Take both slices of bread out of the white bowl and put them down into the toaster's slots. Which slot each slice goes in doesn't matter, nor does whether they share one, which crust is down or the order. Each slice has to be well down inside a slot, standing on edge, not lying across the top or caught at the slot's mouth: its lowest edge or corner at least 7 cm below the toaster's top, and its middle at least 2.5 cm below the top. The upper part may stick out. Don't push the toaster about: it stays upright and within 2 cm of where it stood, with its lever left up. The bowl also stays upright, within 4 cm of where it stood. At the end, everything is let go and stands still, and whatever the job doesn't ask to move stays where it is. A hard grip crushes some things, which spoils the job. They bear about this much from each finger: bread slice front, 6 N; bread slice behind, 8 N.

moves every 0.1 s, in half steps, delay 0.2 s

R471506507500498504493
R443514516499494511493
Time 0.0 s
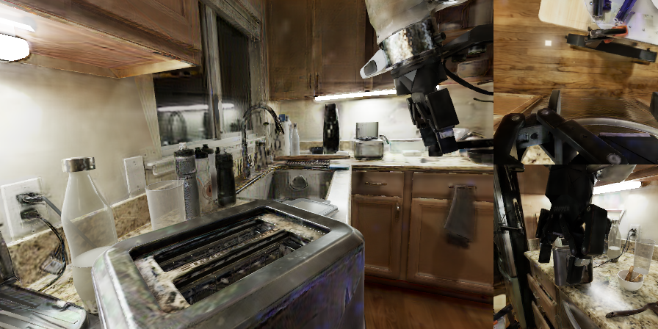C510 R588519360529595491464502407088e644425279

R440514517499494511495
R425516522498492512491
R415516528498492515491
R403516533496490519491
R423512528497490514500
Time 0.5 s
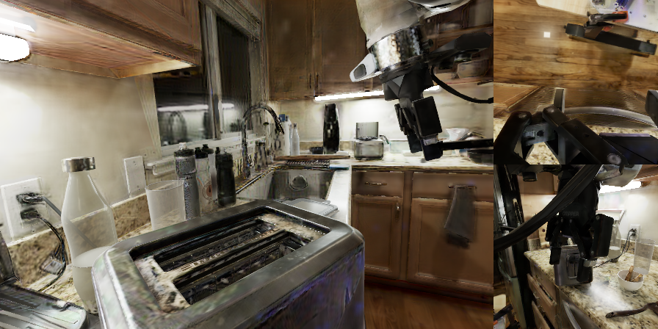C510 R579522362524597493467501406072e640424282

R420512528496490516491
R413512532496490516491
R403514535496490519492
R421512531497490514500
R419514530497490514490
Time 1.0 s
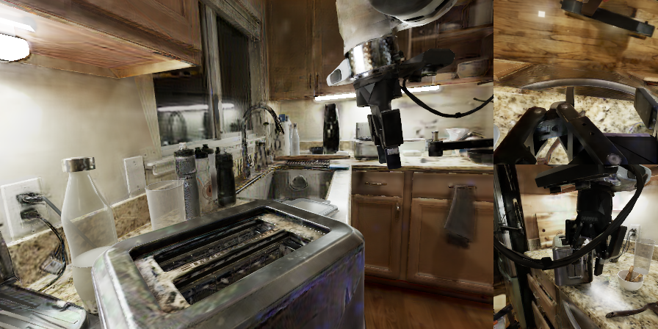C510 R566525365516598493471498404063e634423287

R413516532497490517490
R403516535496488519490
R421512531498490515500
R420514533498490515490
R414516534497490517490
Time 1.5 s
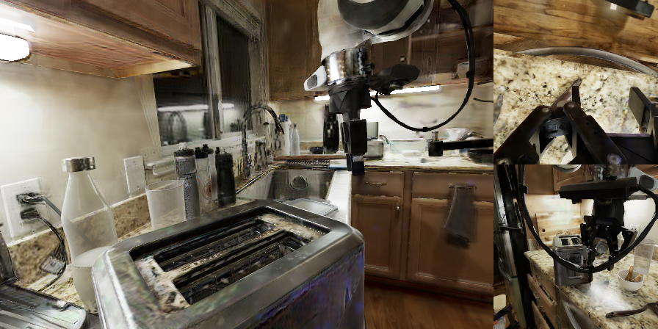C510 R551528369507599492476494403053e626422294

R404516536496488519492
R421514531498490515500
R417516534498490515490
R412516533500488516490
R402518536498488520492
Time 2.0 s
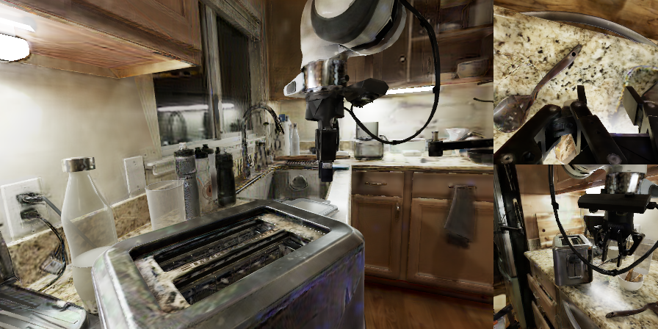C510 R536532373497600491482491402041e616423299

R420514533498490515500
R419516535499490513500
R413518536501490514500
R402518539500490516500
R418516532499490513500
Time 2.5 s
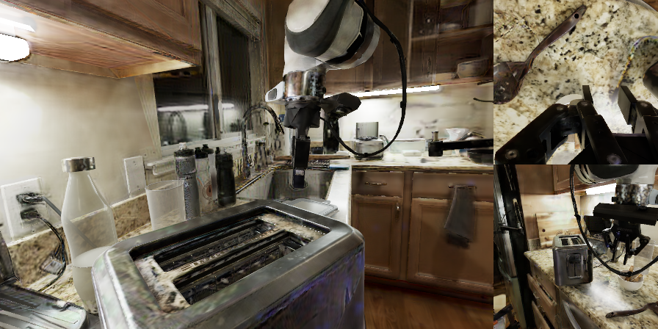C510 R524535376489599490488489401033e608425304

R414518534500490512500
R414518534502490513500
R412516533501492514500
R419516530502492513500
R438512525501492510500
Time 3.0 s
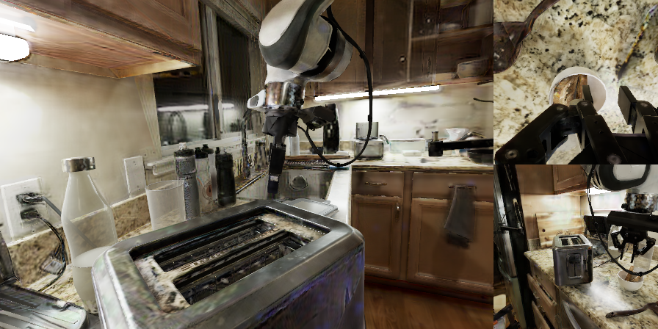C510 R509539381482598488493487401033e597428309

R446508522502494508500
R452506521500494509500
R456504521500494509500
R461502520501494507500
R464504519501496507500
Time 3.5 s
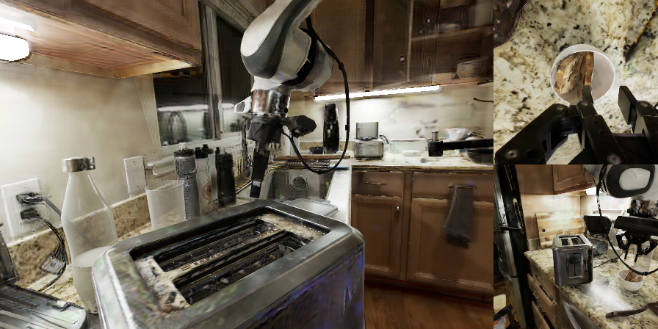C510 R501541383479597488496487401033e591431311

R467502518501496507500
R468502516501496507500
R470502517501496507500
R475502516501496507500
R481500514502496505500
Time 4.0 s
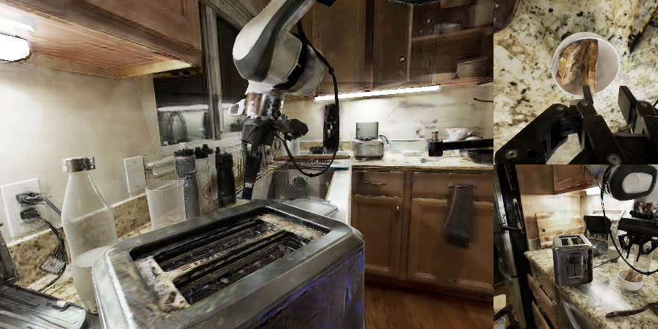C510 R497542384477596487497486401033e588433313

R483498514502498505500
R486496513
R486496513
R487496511
R490498510
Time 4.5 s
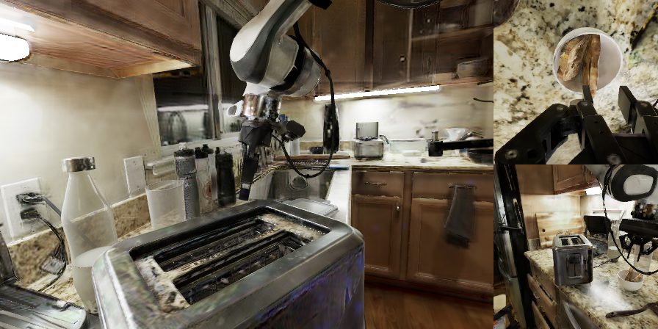C510 R495542384476596487498486401033e587434313

R493500508
R495502504
R499500502
R500500500
hold
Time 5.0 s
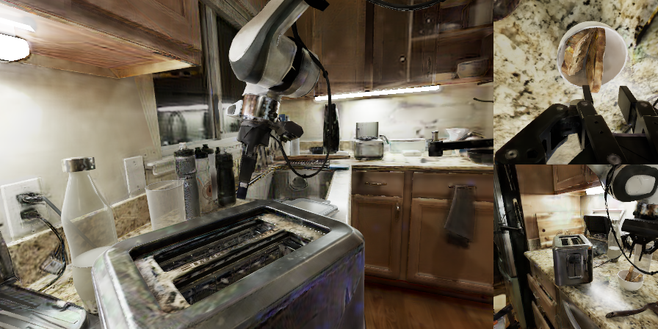C510 R494542386474596487499487401033e587434314

hold
R495526493500502500500
R489554487500504500500
R492552486
R492564486
R493560487
R493556487501502498500
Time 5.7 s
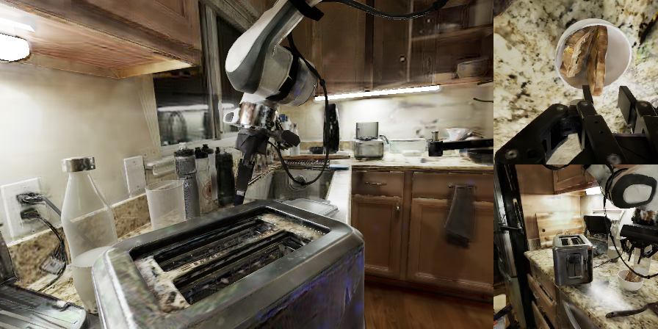C510 R491548385474596488498487401033e584436315

R497546489
R497538489
R499530490
R499524490
R499522493
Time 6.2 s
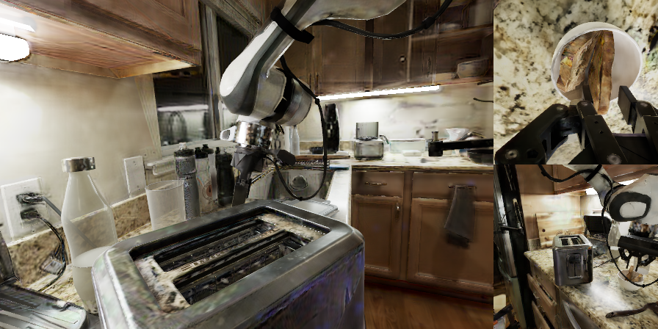C510 R489557384474596488497487401033e580439317

R499520493
R499520493
R499520493
R501516494
R500510496
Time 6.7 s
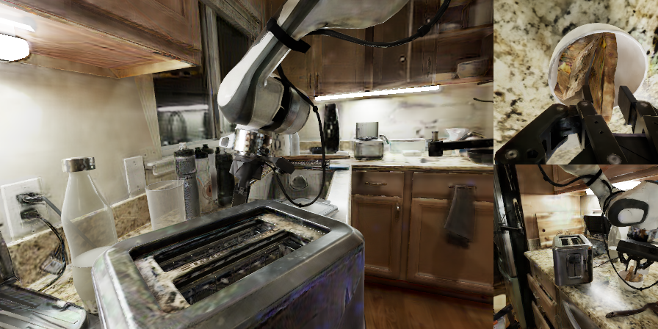C510 R488561383474596488496487401033e578441318

R502504497
R502500497
R502500497
R502500497
R502500497
R502500497
R503500495
R503500495
R503500495
R504500497
R502498497
R502498497
R501498498
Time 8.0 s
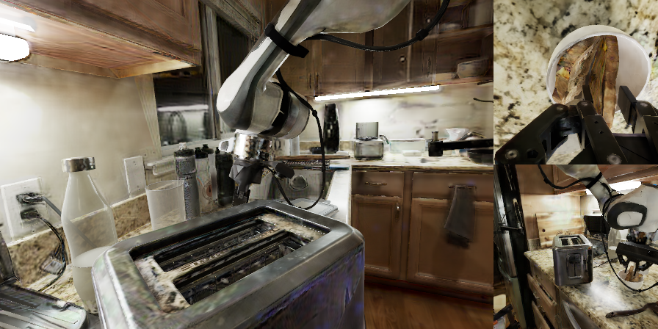C510 R488563383475596488496487401033e578441318

R503496499
R503496499
R503496499
R503496499500502500479
R503496499500502500479
R503496499500502500482
R503498499500500500492
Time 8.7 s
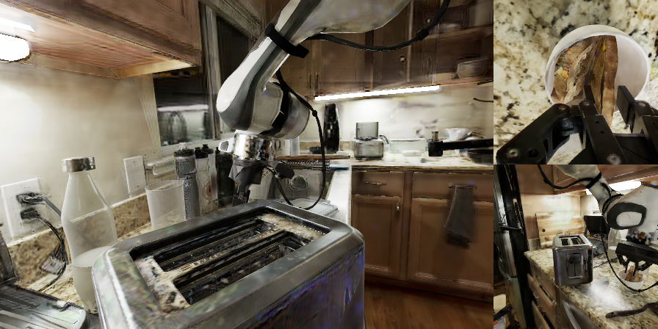C510 R488563382474596488496487401019e578441318

hold
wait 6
R503478504
R505456503
R509434505
R513420501
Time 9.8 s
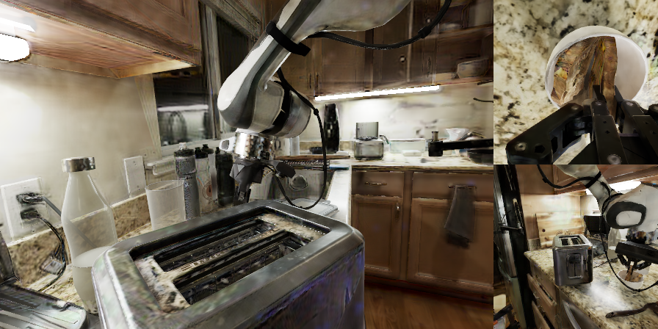C510 R489562383474596489496487401011e579440317

R516410495502502497500
R517406494507504495500
R518398489516506493500
R516394484521508491500
R516424484516508493500
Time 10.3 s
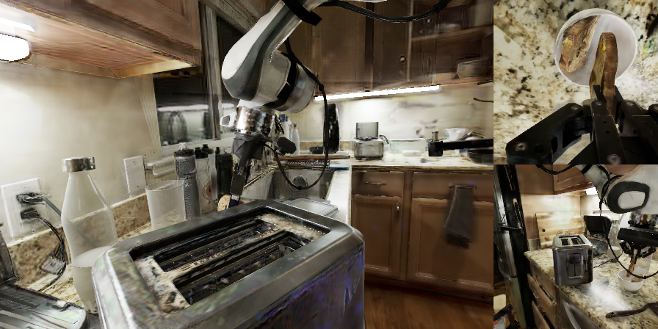C510 R489547385471596493496491400011e584436314

R514456487510506494500
R514486496505504496500
R513504505503504495500
R509508509503504495500
R506506510503504495500
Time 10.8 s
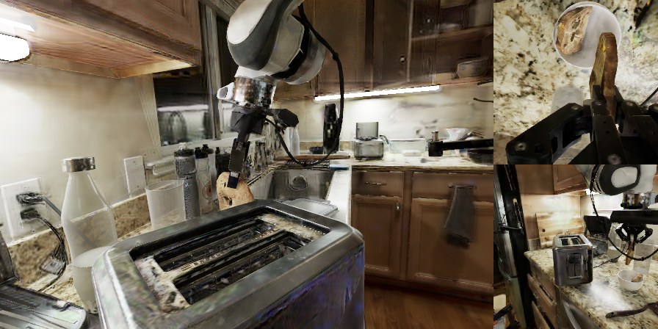C510 R490534381472596500495498400011e591430308

R501502507503504495500
R499500506
R496500503
R495500502
R495500502
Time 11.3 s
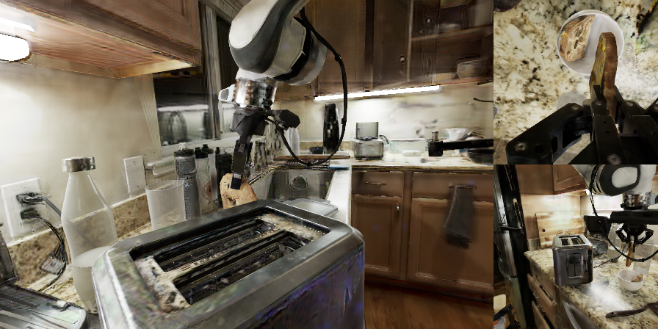C510 R491535382475597501493500400011e591430308

R494500503
R495500504
R496500503
R496502503
hold
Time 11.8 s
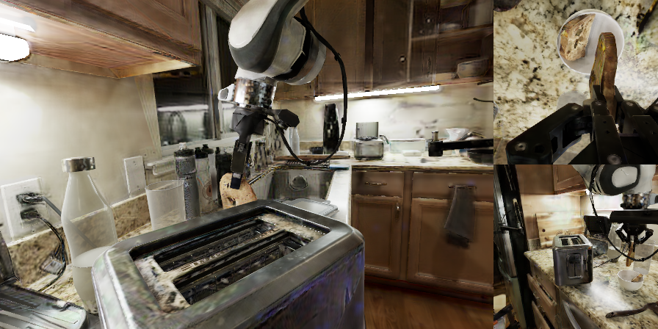C510 R491535382475597502492500400011e591430308

hold
hold
hold
hold
hold
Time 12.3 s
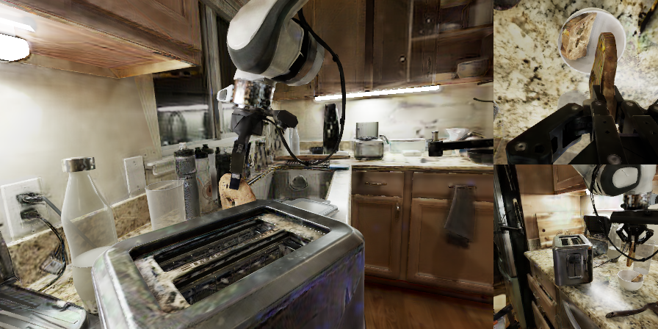C510 R490535383475597502492500400011e591431309

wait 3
R503478474500488500500
R504456452500476500500
R508426420500460500500
R515402400499448502500
R521394385499442502500
R526396379501440503500
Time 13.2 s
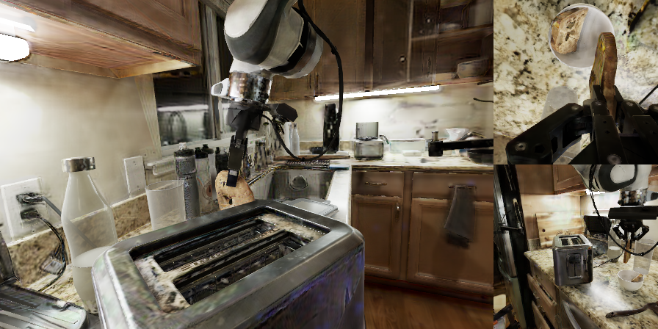C510 R489531377476597499503500400011e593429307

R529416383502444501500
R530436389502448501500
R530454402502454501500
R529468404502460501500
R529474404501464503500
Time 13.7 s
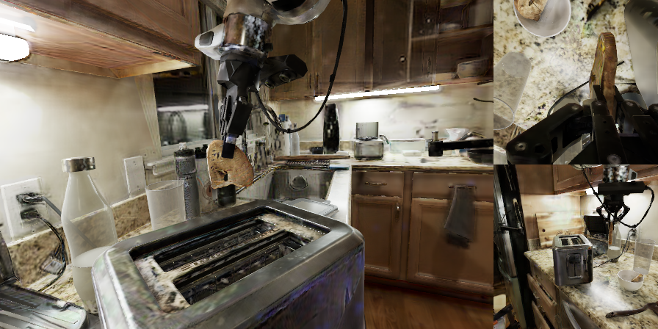C510 R490513357478597492533500406011e604425301

R527476398501466503500
R528482422501474503500
R529486420501476503500
R529490415501478503500
R529492404499476502500
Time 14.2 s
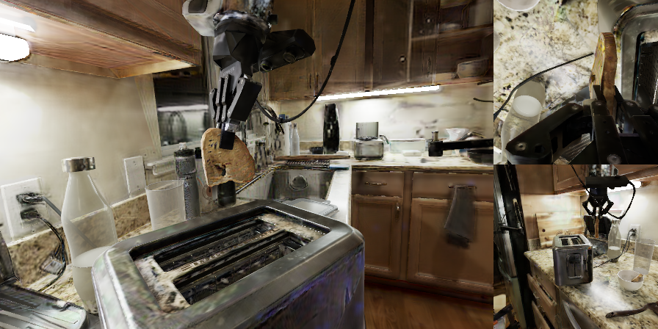C510 R491508342479597488549500413011e610423297

R526494416502480501500
R527496414502480501500
R528500417501480503500
R528502417499482502500
R527504423499484502500
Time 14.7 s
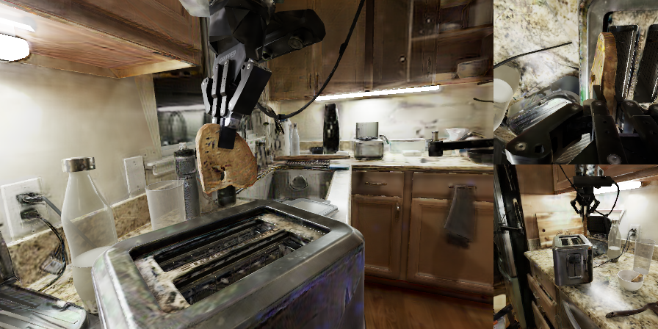C510 R492507327481597487558500418011e615422294

R523502442499488502500
R523502451499490502500
R521502459499490502500
R520502461499492502500
R520502465498492503500
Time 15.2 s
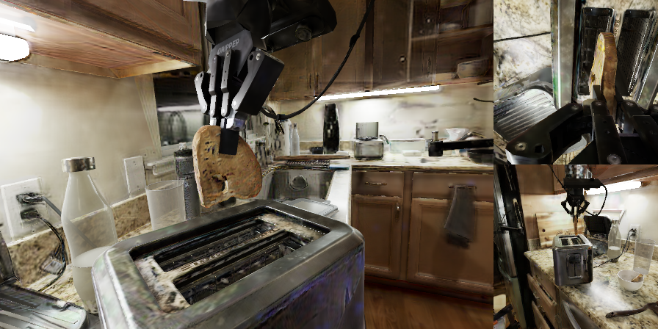C510 R493507316482597485564500423011e618422292

R519502467498494503500
R518500469500494504500
R518500469500494504500
R516500468500494504500
R514500476498496503500
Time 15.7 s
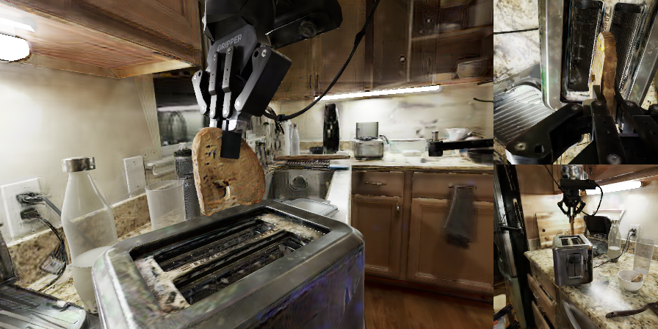C510 R494508311483597485566500425011e619422291

R513502482
R511502488
R513500489
R513500489
R511500488
R510500490
R507498492
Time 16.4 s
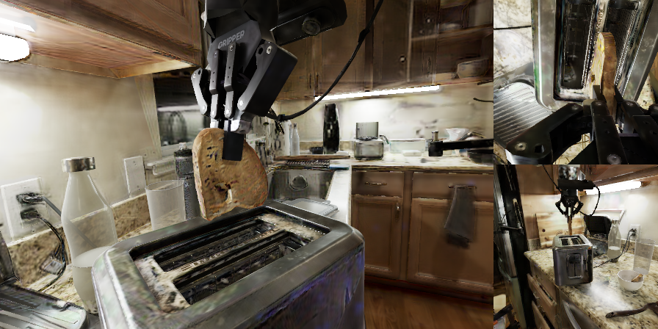C510 R495508309484598485567500426011e620422291

R500498496
hold
R496502500
R496502503
R496502503
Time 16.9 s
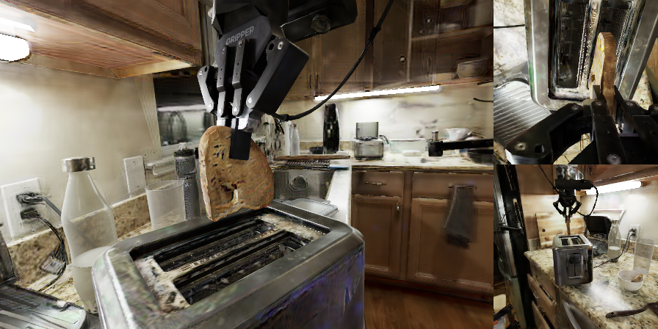C510 R496507308482597484567500426011e623422290

hold
hold
hold
hold
hold
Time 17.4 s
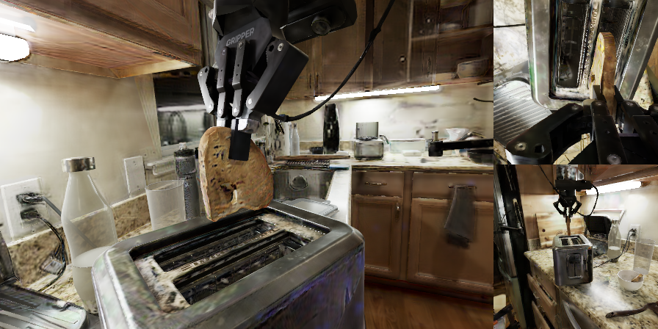C510 R496508308482597484568500426011e623422290

hold
R499512486498498503500
R500524472496498507500
R503540465497498510500
R508552465497500510500
R511566476499500506500
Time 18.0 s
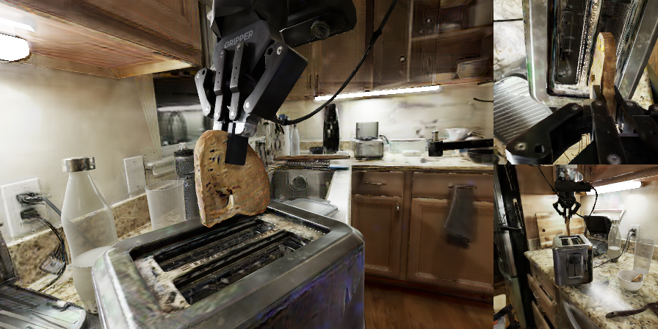C510 R495510305479596482568501427011e623422290

R512572486
R510562494
R506558497
R504550497
R501544498
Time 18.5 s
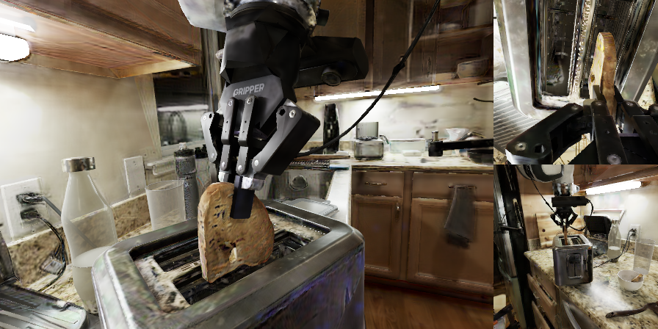C510 R496521303477595481568502427011e622422291

R499538497
R499530497
R499524497
R499522497
R499522497
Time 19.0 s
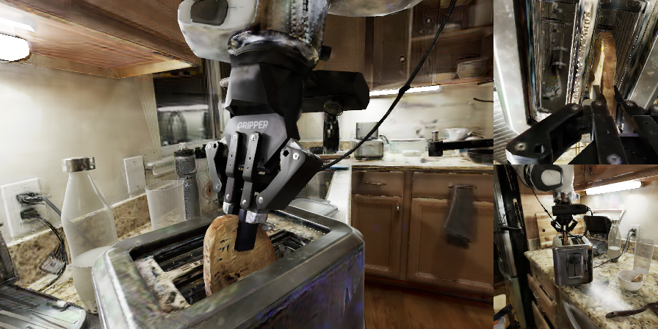C510 R496528303477596482568503427011e619422291

R499522497
R499522497
R499518497
R499512497
R499506497
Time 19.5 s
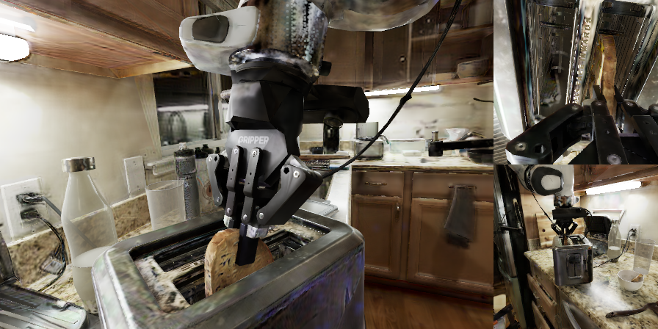C510 R496531303477595482568503427011e618422291

R499504497
hold
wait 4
R500500500500500500507
R500500500500500500507
R500500500500500500505
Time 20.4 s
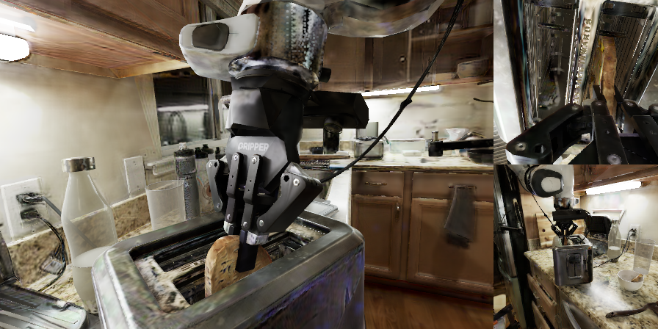C510 R496533302477595482568503427013e617422291

hold
hold
hold
hold
hold
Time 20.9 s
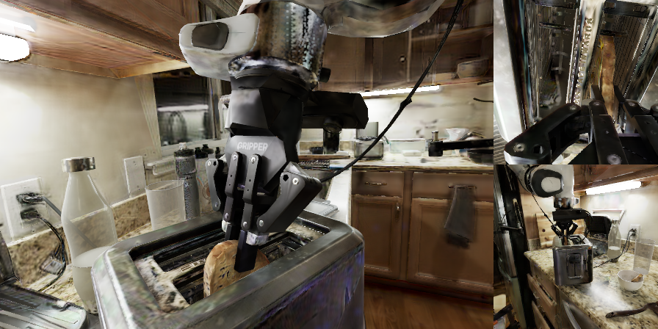C510 R496533303476595482568503427014e617422291

hold
hold
R503468504
R502436508
R503428536496510495507
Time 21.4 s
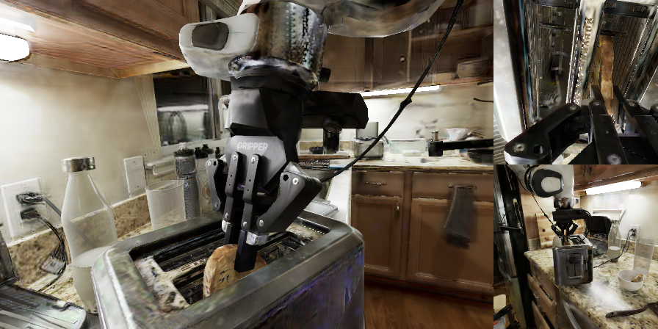C510 R496532303476595482568503427015e617422291

R505430565494520490500
R506446579493526487500
R504466594494530485505
R502480602493534484505
R499490607494536483500
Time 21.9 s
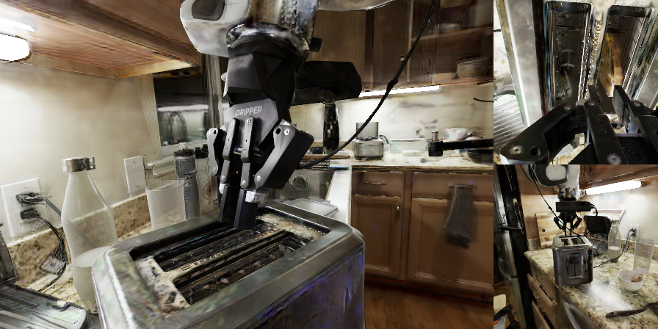C510 R496524309477595479564499423022e619422292

R497494588495528484500
R494496588495528484500
R494496593495530481500
R493494606495534481500
R495494591495528484500
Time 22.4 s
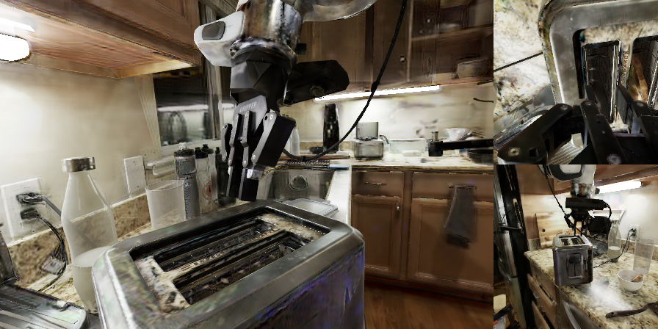C510 R497522324480595477549490413027e614422294

R495498594496530482508
R495500596495532481508
R496502605493536480506
R495500587495528484500
R496508589495528484500
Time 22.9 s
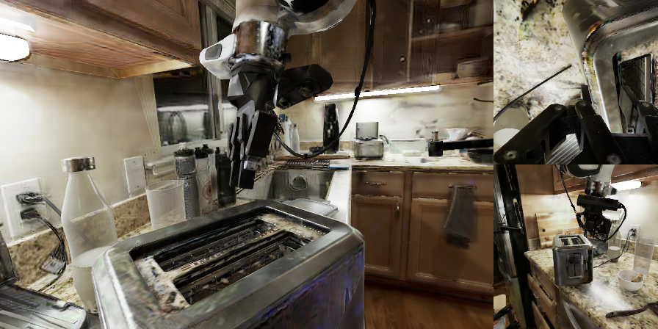C510 R496523338482596476534483408035e608424298

R495512591494530483500
R494516600492532482500
R494512584494526485500
R493518586494526485500
R492524587494526485500
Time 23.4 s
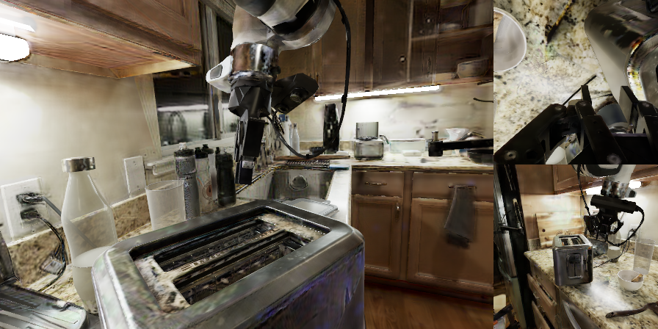C510 R496526354486596475518477404035e599427304

R493528595493528484500
R494522584493524487500
R493528586493526487500
R494532588494526485500
R494538593494528485500
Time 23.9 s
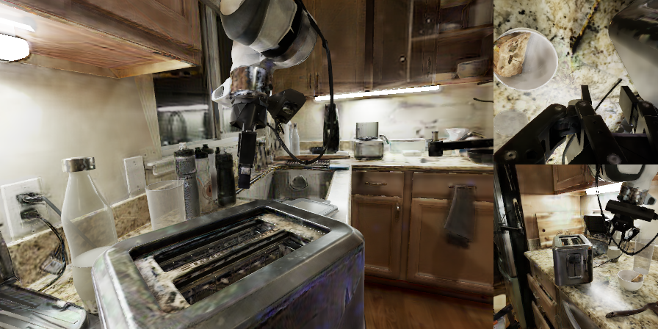C510 R496532366488595473506474404035e591431310

R494532579496524486500
R494534584494524485500
R495532582494524485500
R494530584493524487500
R495528578495522488500
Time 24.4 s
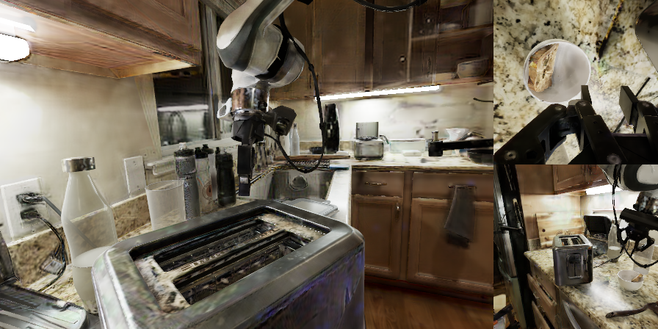C510 R496540379489595471493470405035e583438317

R497520563497518489500
R497514554497516489500
R497508546499516490500
R496504544499514490500
R498504540499514490500
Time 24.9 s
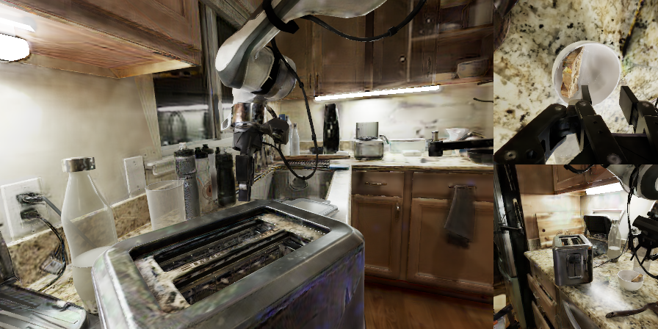C510 R495546388490595469485468407035e578444323

R500502537499512490500
R503502536498512492500
R504502534498512492500
R504502534499512493500
R504500530500512491500
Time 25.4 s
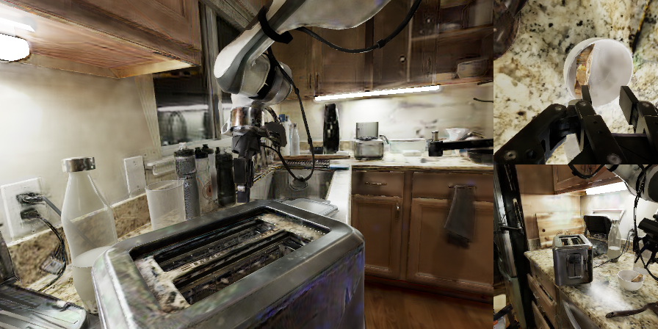C510 R495548392490594468481467408035e575448326

R502496524500510491500
R503494520499508493500
R504492518499508493500
R505492516501508494500
R506490517501508494500
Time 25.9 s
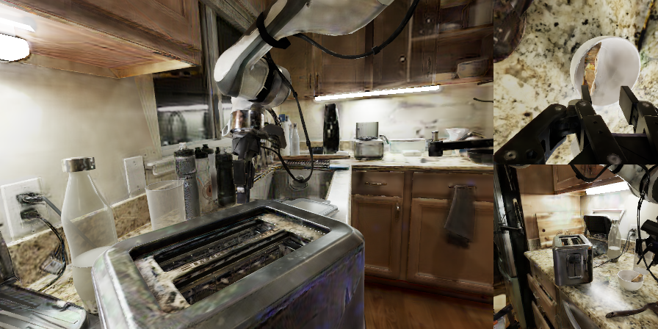C510 R494549394490594468479466408035e574450328

R506492515501506494500
R504496509500504496500
R503500506
R503502502
hold
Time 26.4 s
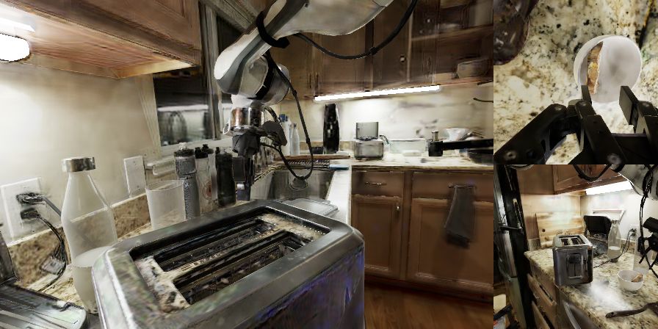C510 R495548396491594468475467409035e574450328

hold
hold
hold
hold
hold
hold
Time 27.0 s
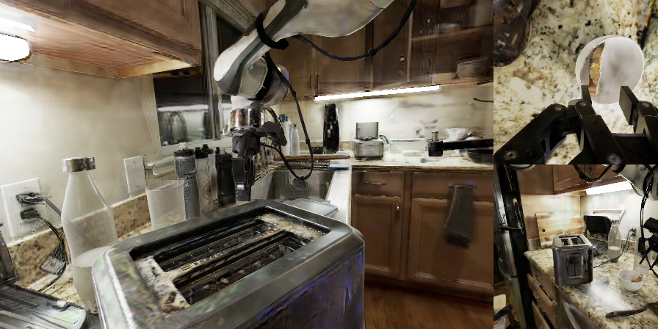C510 R495548396492594468475467409035e574451328

hold
R498518492500504500500
R495540484500508500500
R494556478500512500500
R491564479502512501500
R488560480503512504500
R487548481503510504500
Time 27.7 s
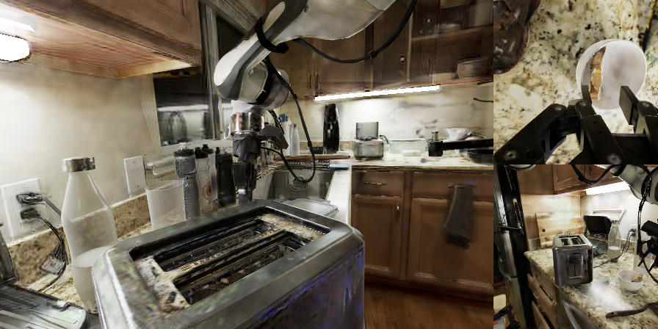C510 R496552395493594468472467410035e573451328

R488538484502510505500
R487532486501510507500
R488528489501510507500
R488528489501510507500
R488528489502508505500
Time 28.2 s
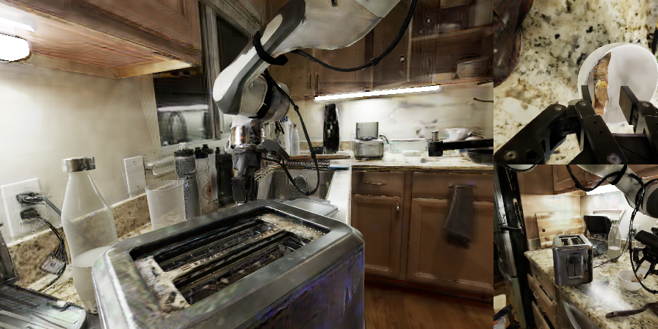C510 R495559392493595469468468411035e572452328

R488528489502508505500
R487524490502508505500
R489518491502506505500
R490514494500506504500
R490510494499506506500
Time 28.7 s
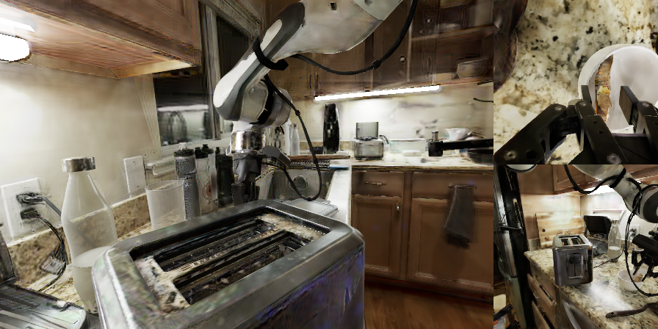C510 R495562391492595469466468411035e572452327

R489510496501506507500
R489510496501504507500
R493510496
R496506495
R497502496
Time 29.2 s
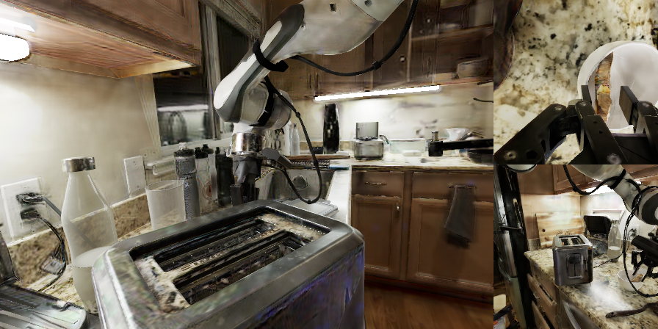C510 R494563391490595469465468412035e572452327

R500502496
R501502494
R503502495
R503502495
R505502496
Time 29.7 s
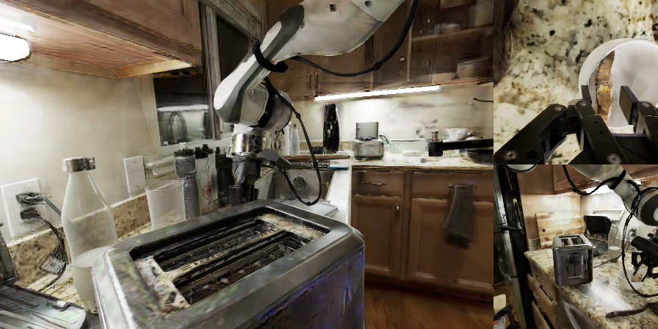C510 R493563391488595470464468412035e572452327

R505502496
R504502497
hold
hold
hold
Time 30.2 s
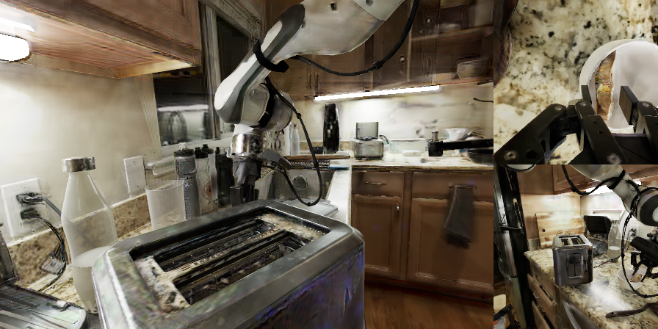C510 R494564391488595470465467412035e572452327

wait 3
R499496497
R498494495
R498494495
R497494496
R499494497501500498478
R500494500501502498478
R500494500501502498481
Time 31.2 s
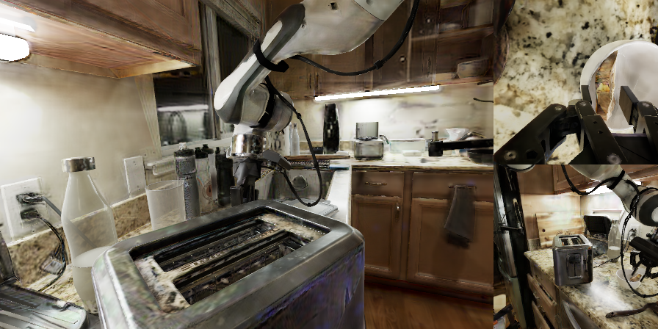C510 R493564390488594469466467412032e572451327

R499494502501502498491
R501494503
R501494503
R501494503
R501494503
R501494503
R503494504
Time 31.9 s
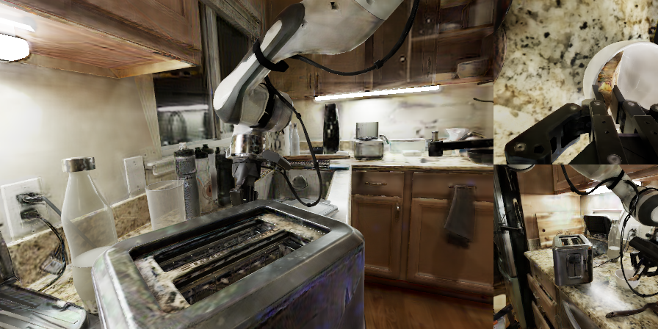C510 R493564389488594469466467412013e572451327

R503494504
R503474506
R506454510
R506434510
R506420510
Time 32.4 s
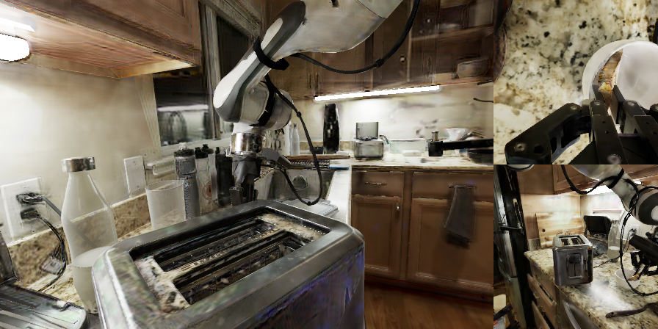C510 R493562390488595470465468412013e572450326

R505410507502498497500
R504404505508498493500
R503398499517498491500
R501392494521498487500
R501422489515498490500
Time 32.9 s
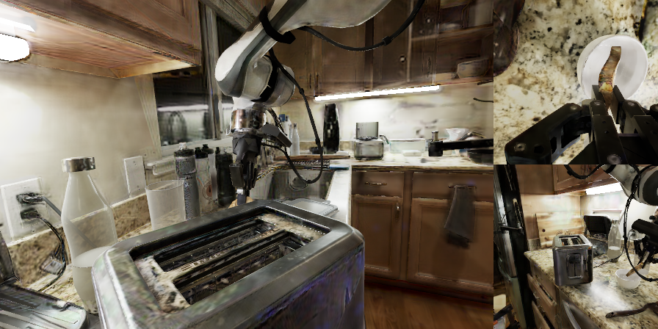C510 R494547392489596474464472411013e576446324

R504456489508498493500
R507488495
R512508500
R512512500
R507508499
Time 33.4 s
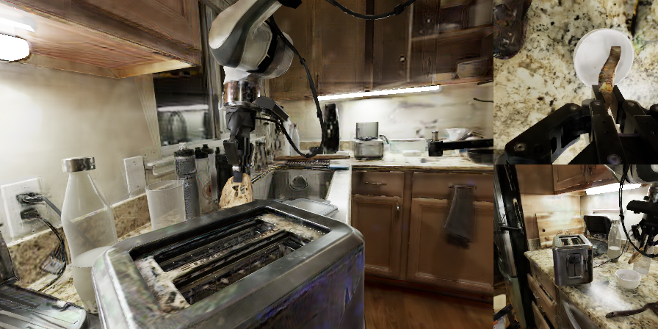C510 R493534391492598483464481409013e579440318

R503504499
hold
hold
hold
R496500503
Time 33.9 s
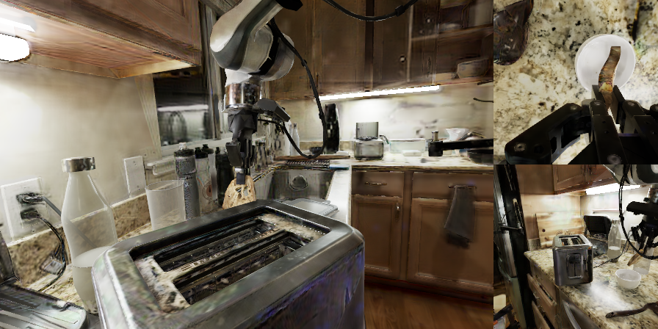C510 R495536391493598483463481409013e579440318

R496500503
R495500504
R495500504
R497500505
R498502503
R498502503
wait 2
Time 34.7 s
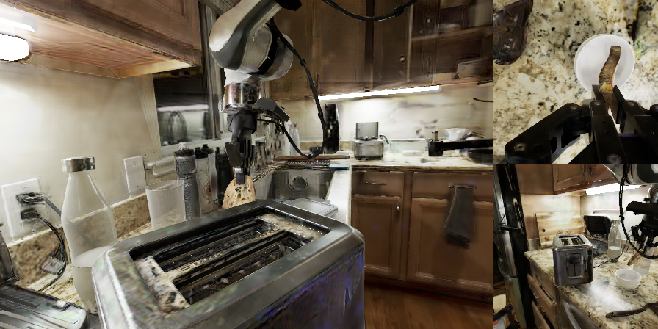C510 R494535391494598483464481409013e579441319

hold
hold
hold
R500476475502490501500
R500452452505480503500
R498420418510468503500
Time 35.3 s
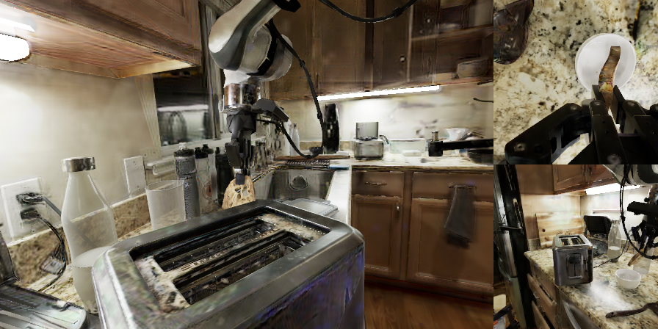C510 R494536391494598483465482408013e580440317

R498392389511460504500
R505384365512454507500
R510388352512452507500
R519414359510454506500
R523440373510458506500
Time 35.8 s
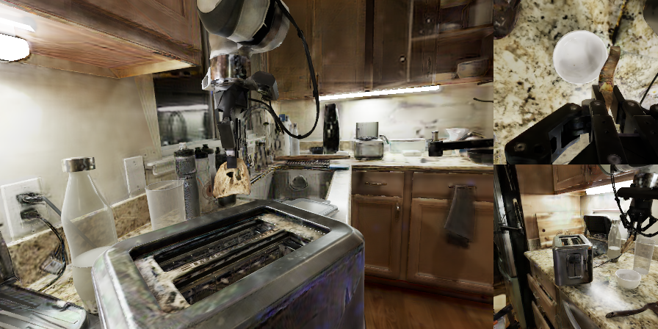C510 R490521379497599489485488402013e584435312

R523458385509462505500
R523478419506474506500
R519484421508472507500
R515486417509468508500
R509488418509468508500
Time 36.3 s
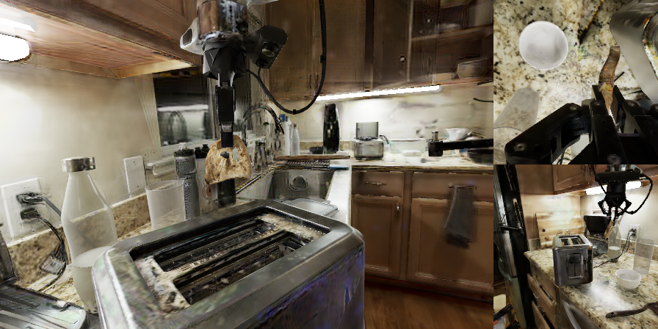C510 R491509359497600494509494401013e595428303

R506490407511464509500
R505492402513462510500
R508496408513464510500
R508500408513466510500
R509502415510468510500
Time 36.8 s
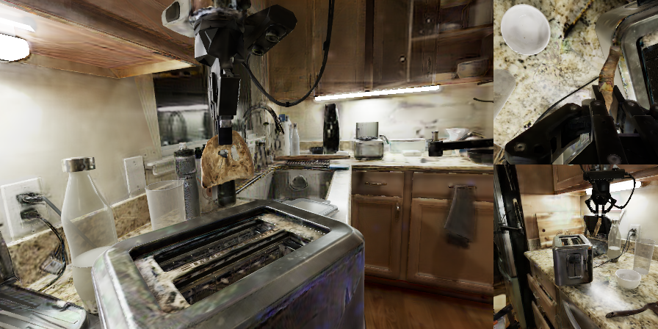C510 R490507345498600498530499405013e601425299

R509504423510470510500
R509504434509474509500
R510504450507482508500
R509502459507484508500
R509502464504486509500
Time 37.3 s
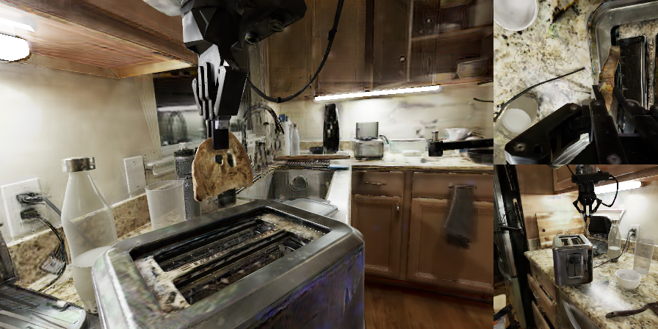C510 R490507331496600503547505412013e606424295

R508502465504488509500
R507502467504488509500
R507502467505488507500
R507502467505488507500
R507502467505490507500
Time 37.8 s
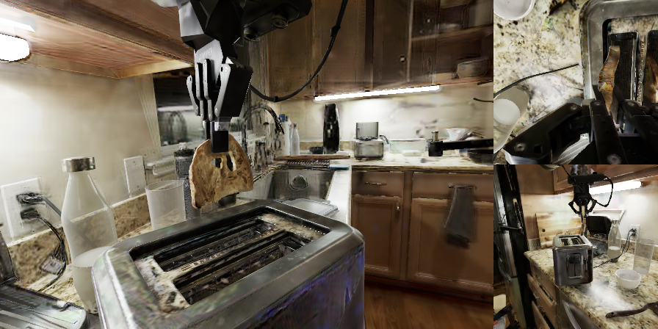C510 R490507327495600505553507415013e608423294

R506502473502492508500
R506502481502494508500
R506500485502496508500
R507500488502496508500
R507500488502496508500
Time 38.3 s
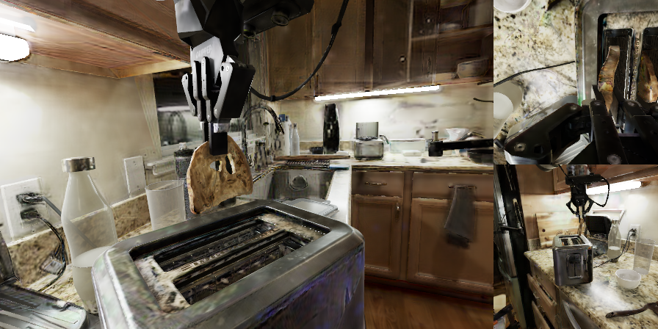C510 R490508324495600506556508418013e609423294

R507500488502496508500
R509500489502498505500
R509500491
R505500496
R503502499
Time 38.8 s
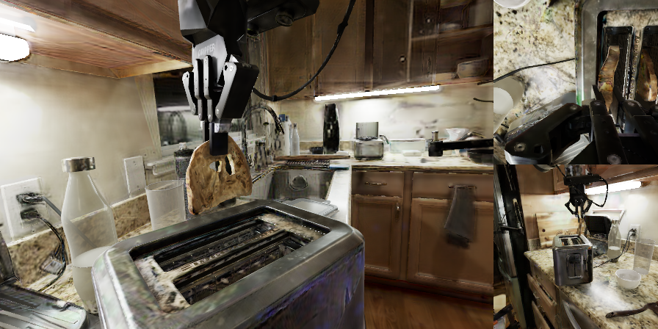C510 R490508322492599506557510419013e611423293

hold
R496502503
R496502503
R496500503
R495500502
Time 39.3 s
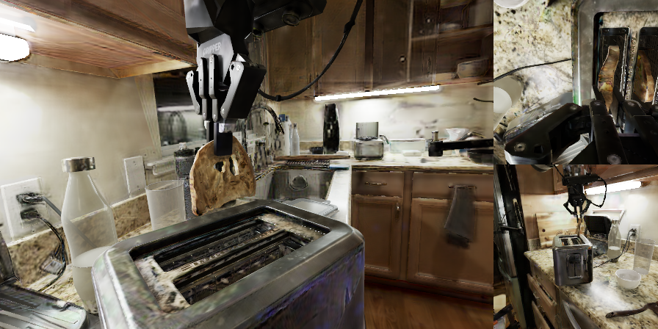C510 R491508322491599506557510419013e613422293

R495500502
R495500502
R495500502
R495500502
R495510493499496506500
R496522482499492513500
R501542473497488517500
R511560465496486519500
R519572467495488513500
R523574472494490510500
R523564479494492506500
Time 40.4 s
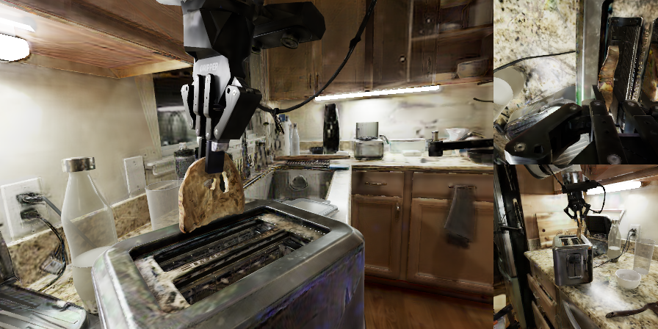C510 R488514321483598507559516421013e613422293

R519556483495494504500
R515546485495496502500
R510540487495496502500
R507536488495496502500
R504530489495496502500
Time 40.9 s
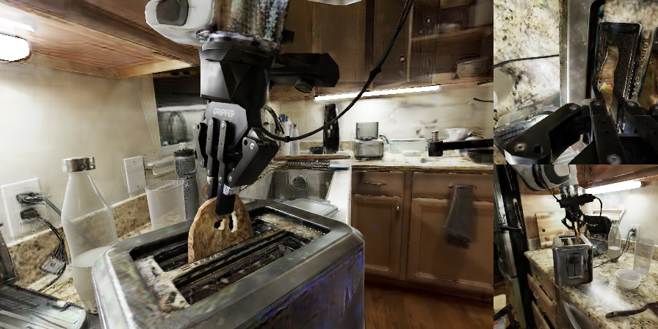C510 R491525319481598507560517422013e614422292

R504526489495496502500
R503524490495498502500
R503524490495498502500
R505526491
R505526491
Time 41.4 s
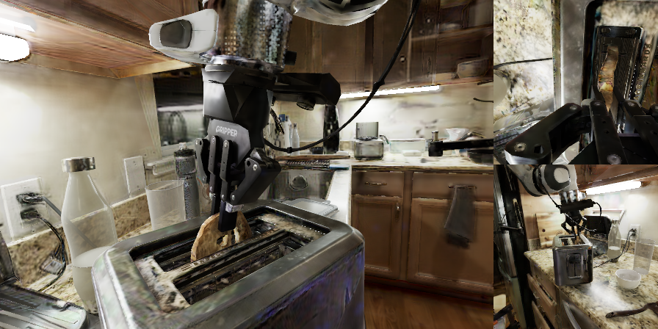C510 R491529318481598507561517422013e612423293

R506526490
R508526491
R508526491
R508526491
R508526491
R508526491
R508526491
R508526491
R508526491
R508526491
R508526491
R508526491
R508526491
R509510489
R510494487
R511494488
R511494488
R511494488
R511494488
R511494488
R511494488
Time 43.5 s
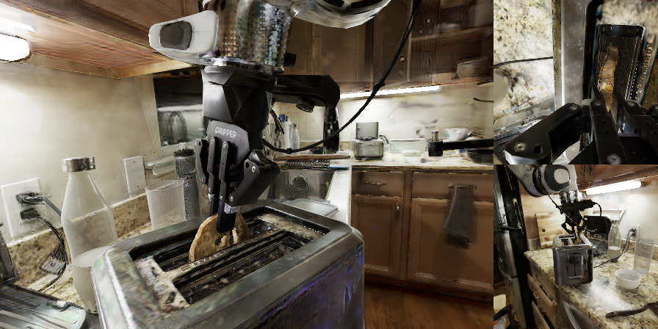C510 R490529318480598506560517422013e612423293

R512496491
R511498492
R509500496
R505502498
hold
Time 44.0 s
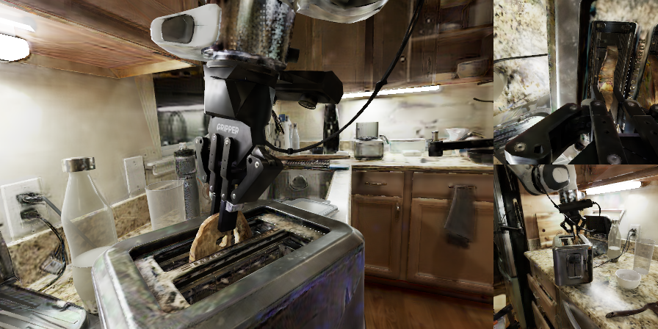C510 R491529317480598504561516422013e613422293

hold
hold
hold
hold
hold
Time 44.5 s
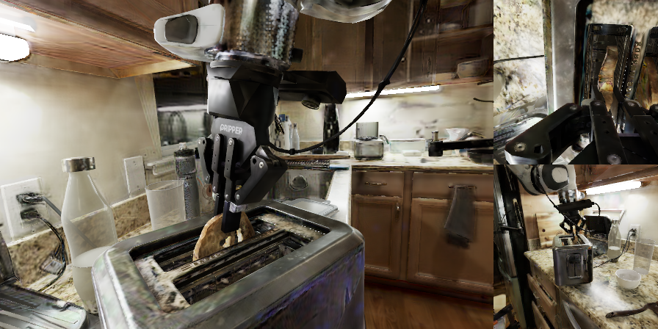C510 R492529316481598504561515422013e614422293

R497506501
R497512501
R497516501
R496520503
R494524503
R491524504
R487520502
R485516503
R485512503
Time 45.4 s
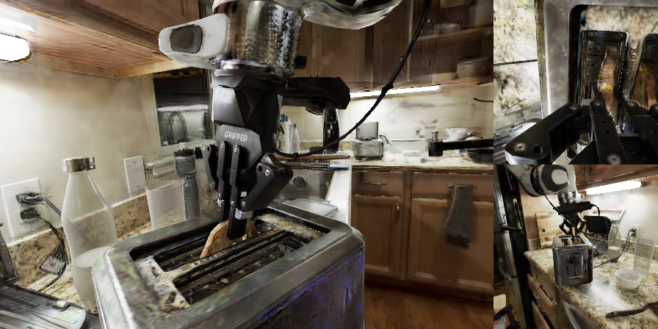C510 R494531316482598504561514422013e613422293

R485512503
R485512503
R487510502
R490508501
R495504502
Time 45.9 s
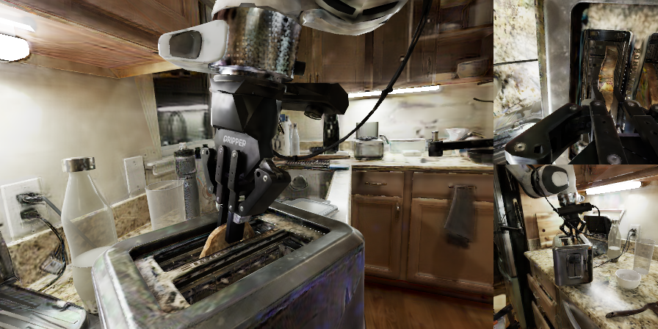C510 R493532316481598504561515422013e613422293

hold
hold
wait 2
R500498500500500500506
R500498500500500500506
R500498500500500500505
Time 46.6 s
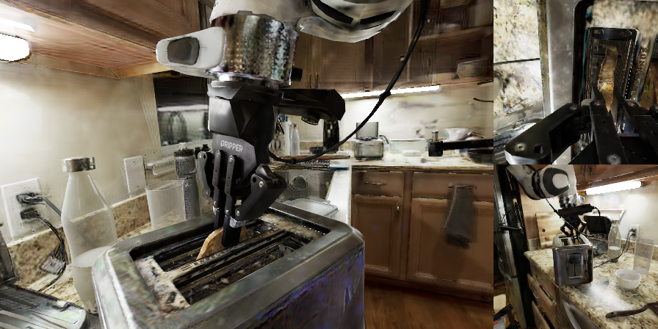C510 R492533317480598504561516422014e611423293

R500498500500500500505
R500498500500500500505
R500498500500500500505
R500498500500500500505
R500498500500500500505
R500498500500500500505
R505474498500500500505
R511448497500500500505
R523412499500500500531
R535380503502500501530
R542376507502500501528
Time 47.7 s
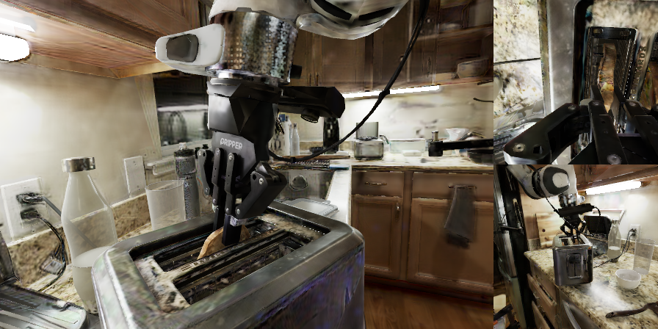C510 R492530316481598504561515422022e614422293

R550390510502500501519
R542430510501500498509
R533466511
R522492510
R515502511
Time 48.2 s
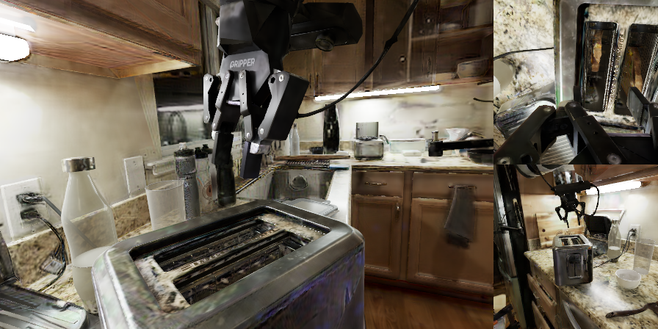C510 R496511316478598503561516423050e624422291

R513504510
R510504510
R509502509
R506500506
R503500502
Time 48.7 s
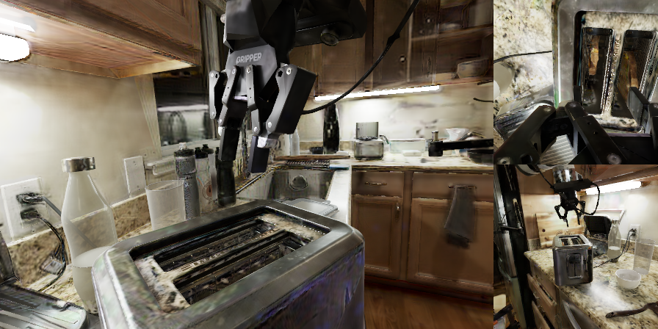C510 R498512317480598503561515422050e625422291

hold
hold
hold
hold
hold
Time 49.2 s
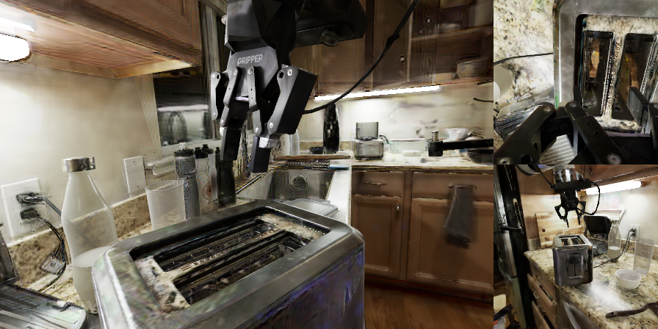C510 R498512318480598504561515423050e625422291

hold
hold
hold
hold
hold
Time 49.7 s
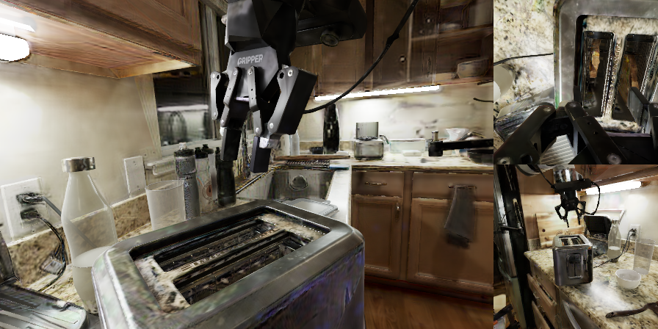C510 R498512318480598504562515423050e625422291

hold
hold
hold
hold
hold
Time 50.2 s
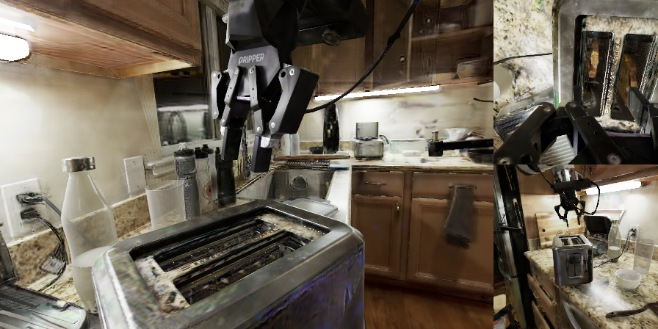C510 R498512317480598504562516423050e626422291

hold
hold
hold
hold
hold
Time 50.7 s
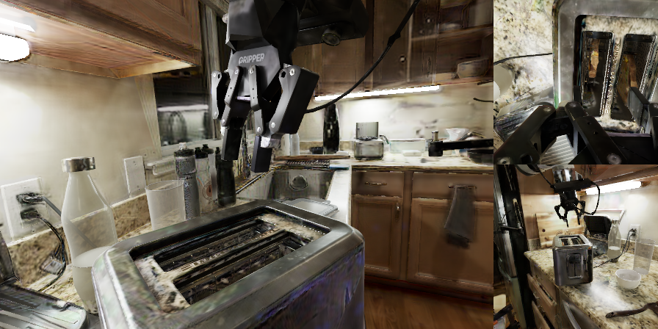C510 R498512317480598504562516423050e626422291

done
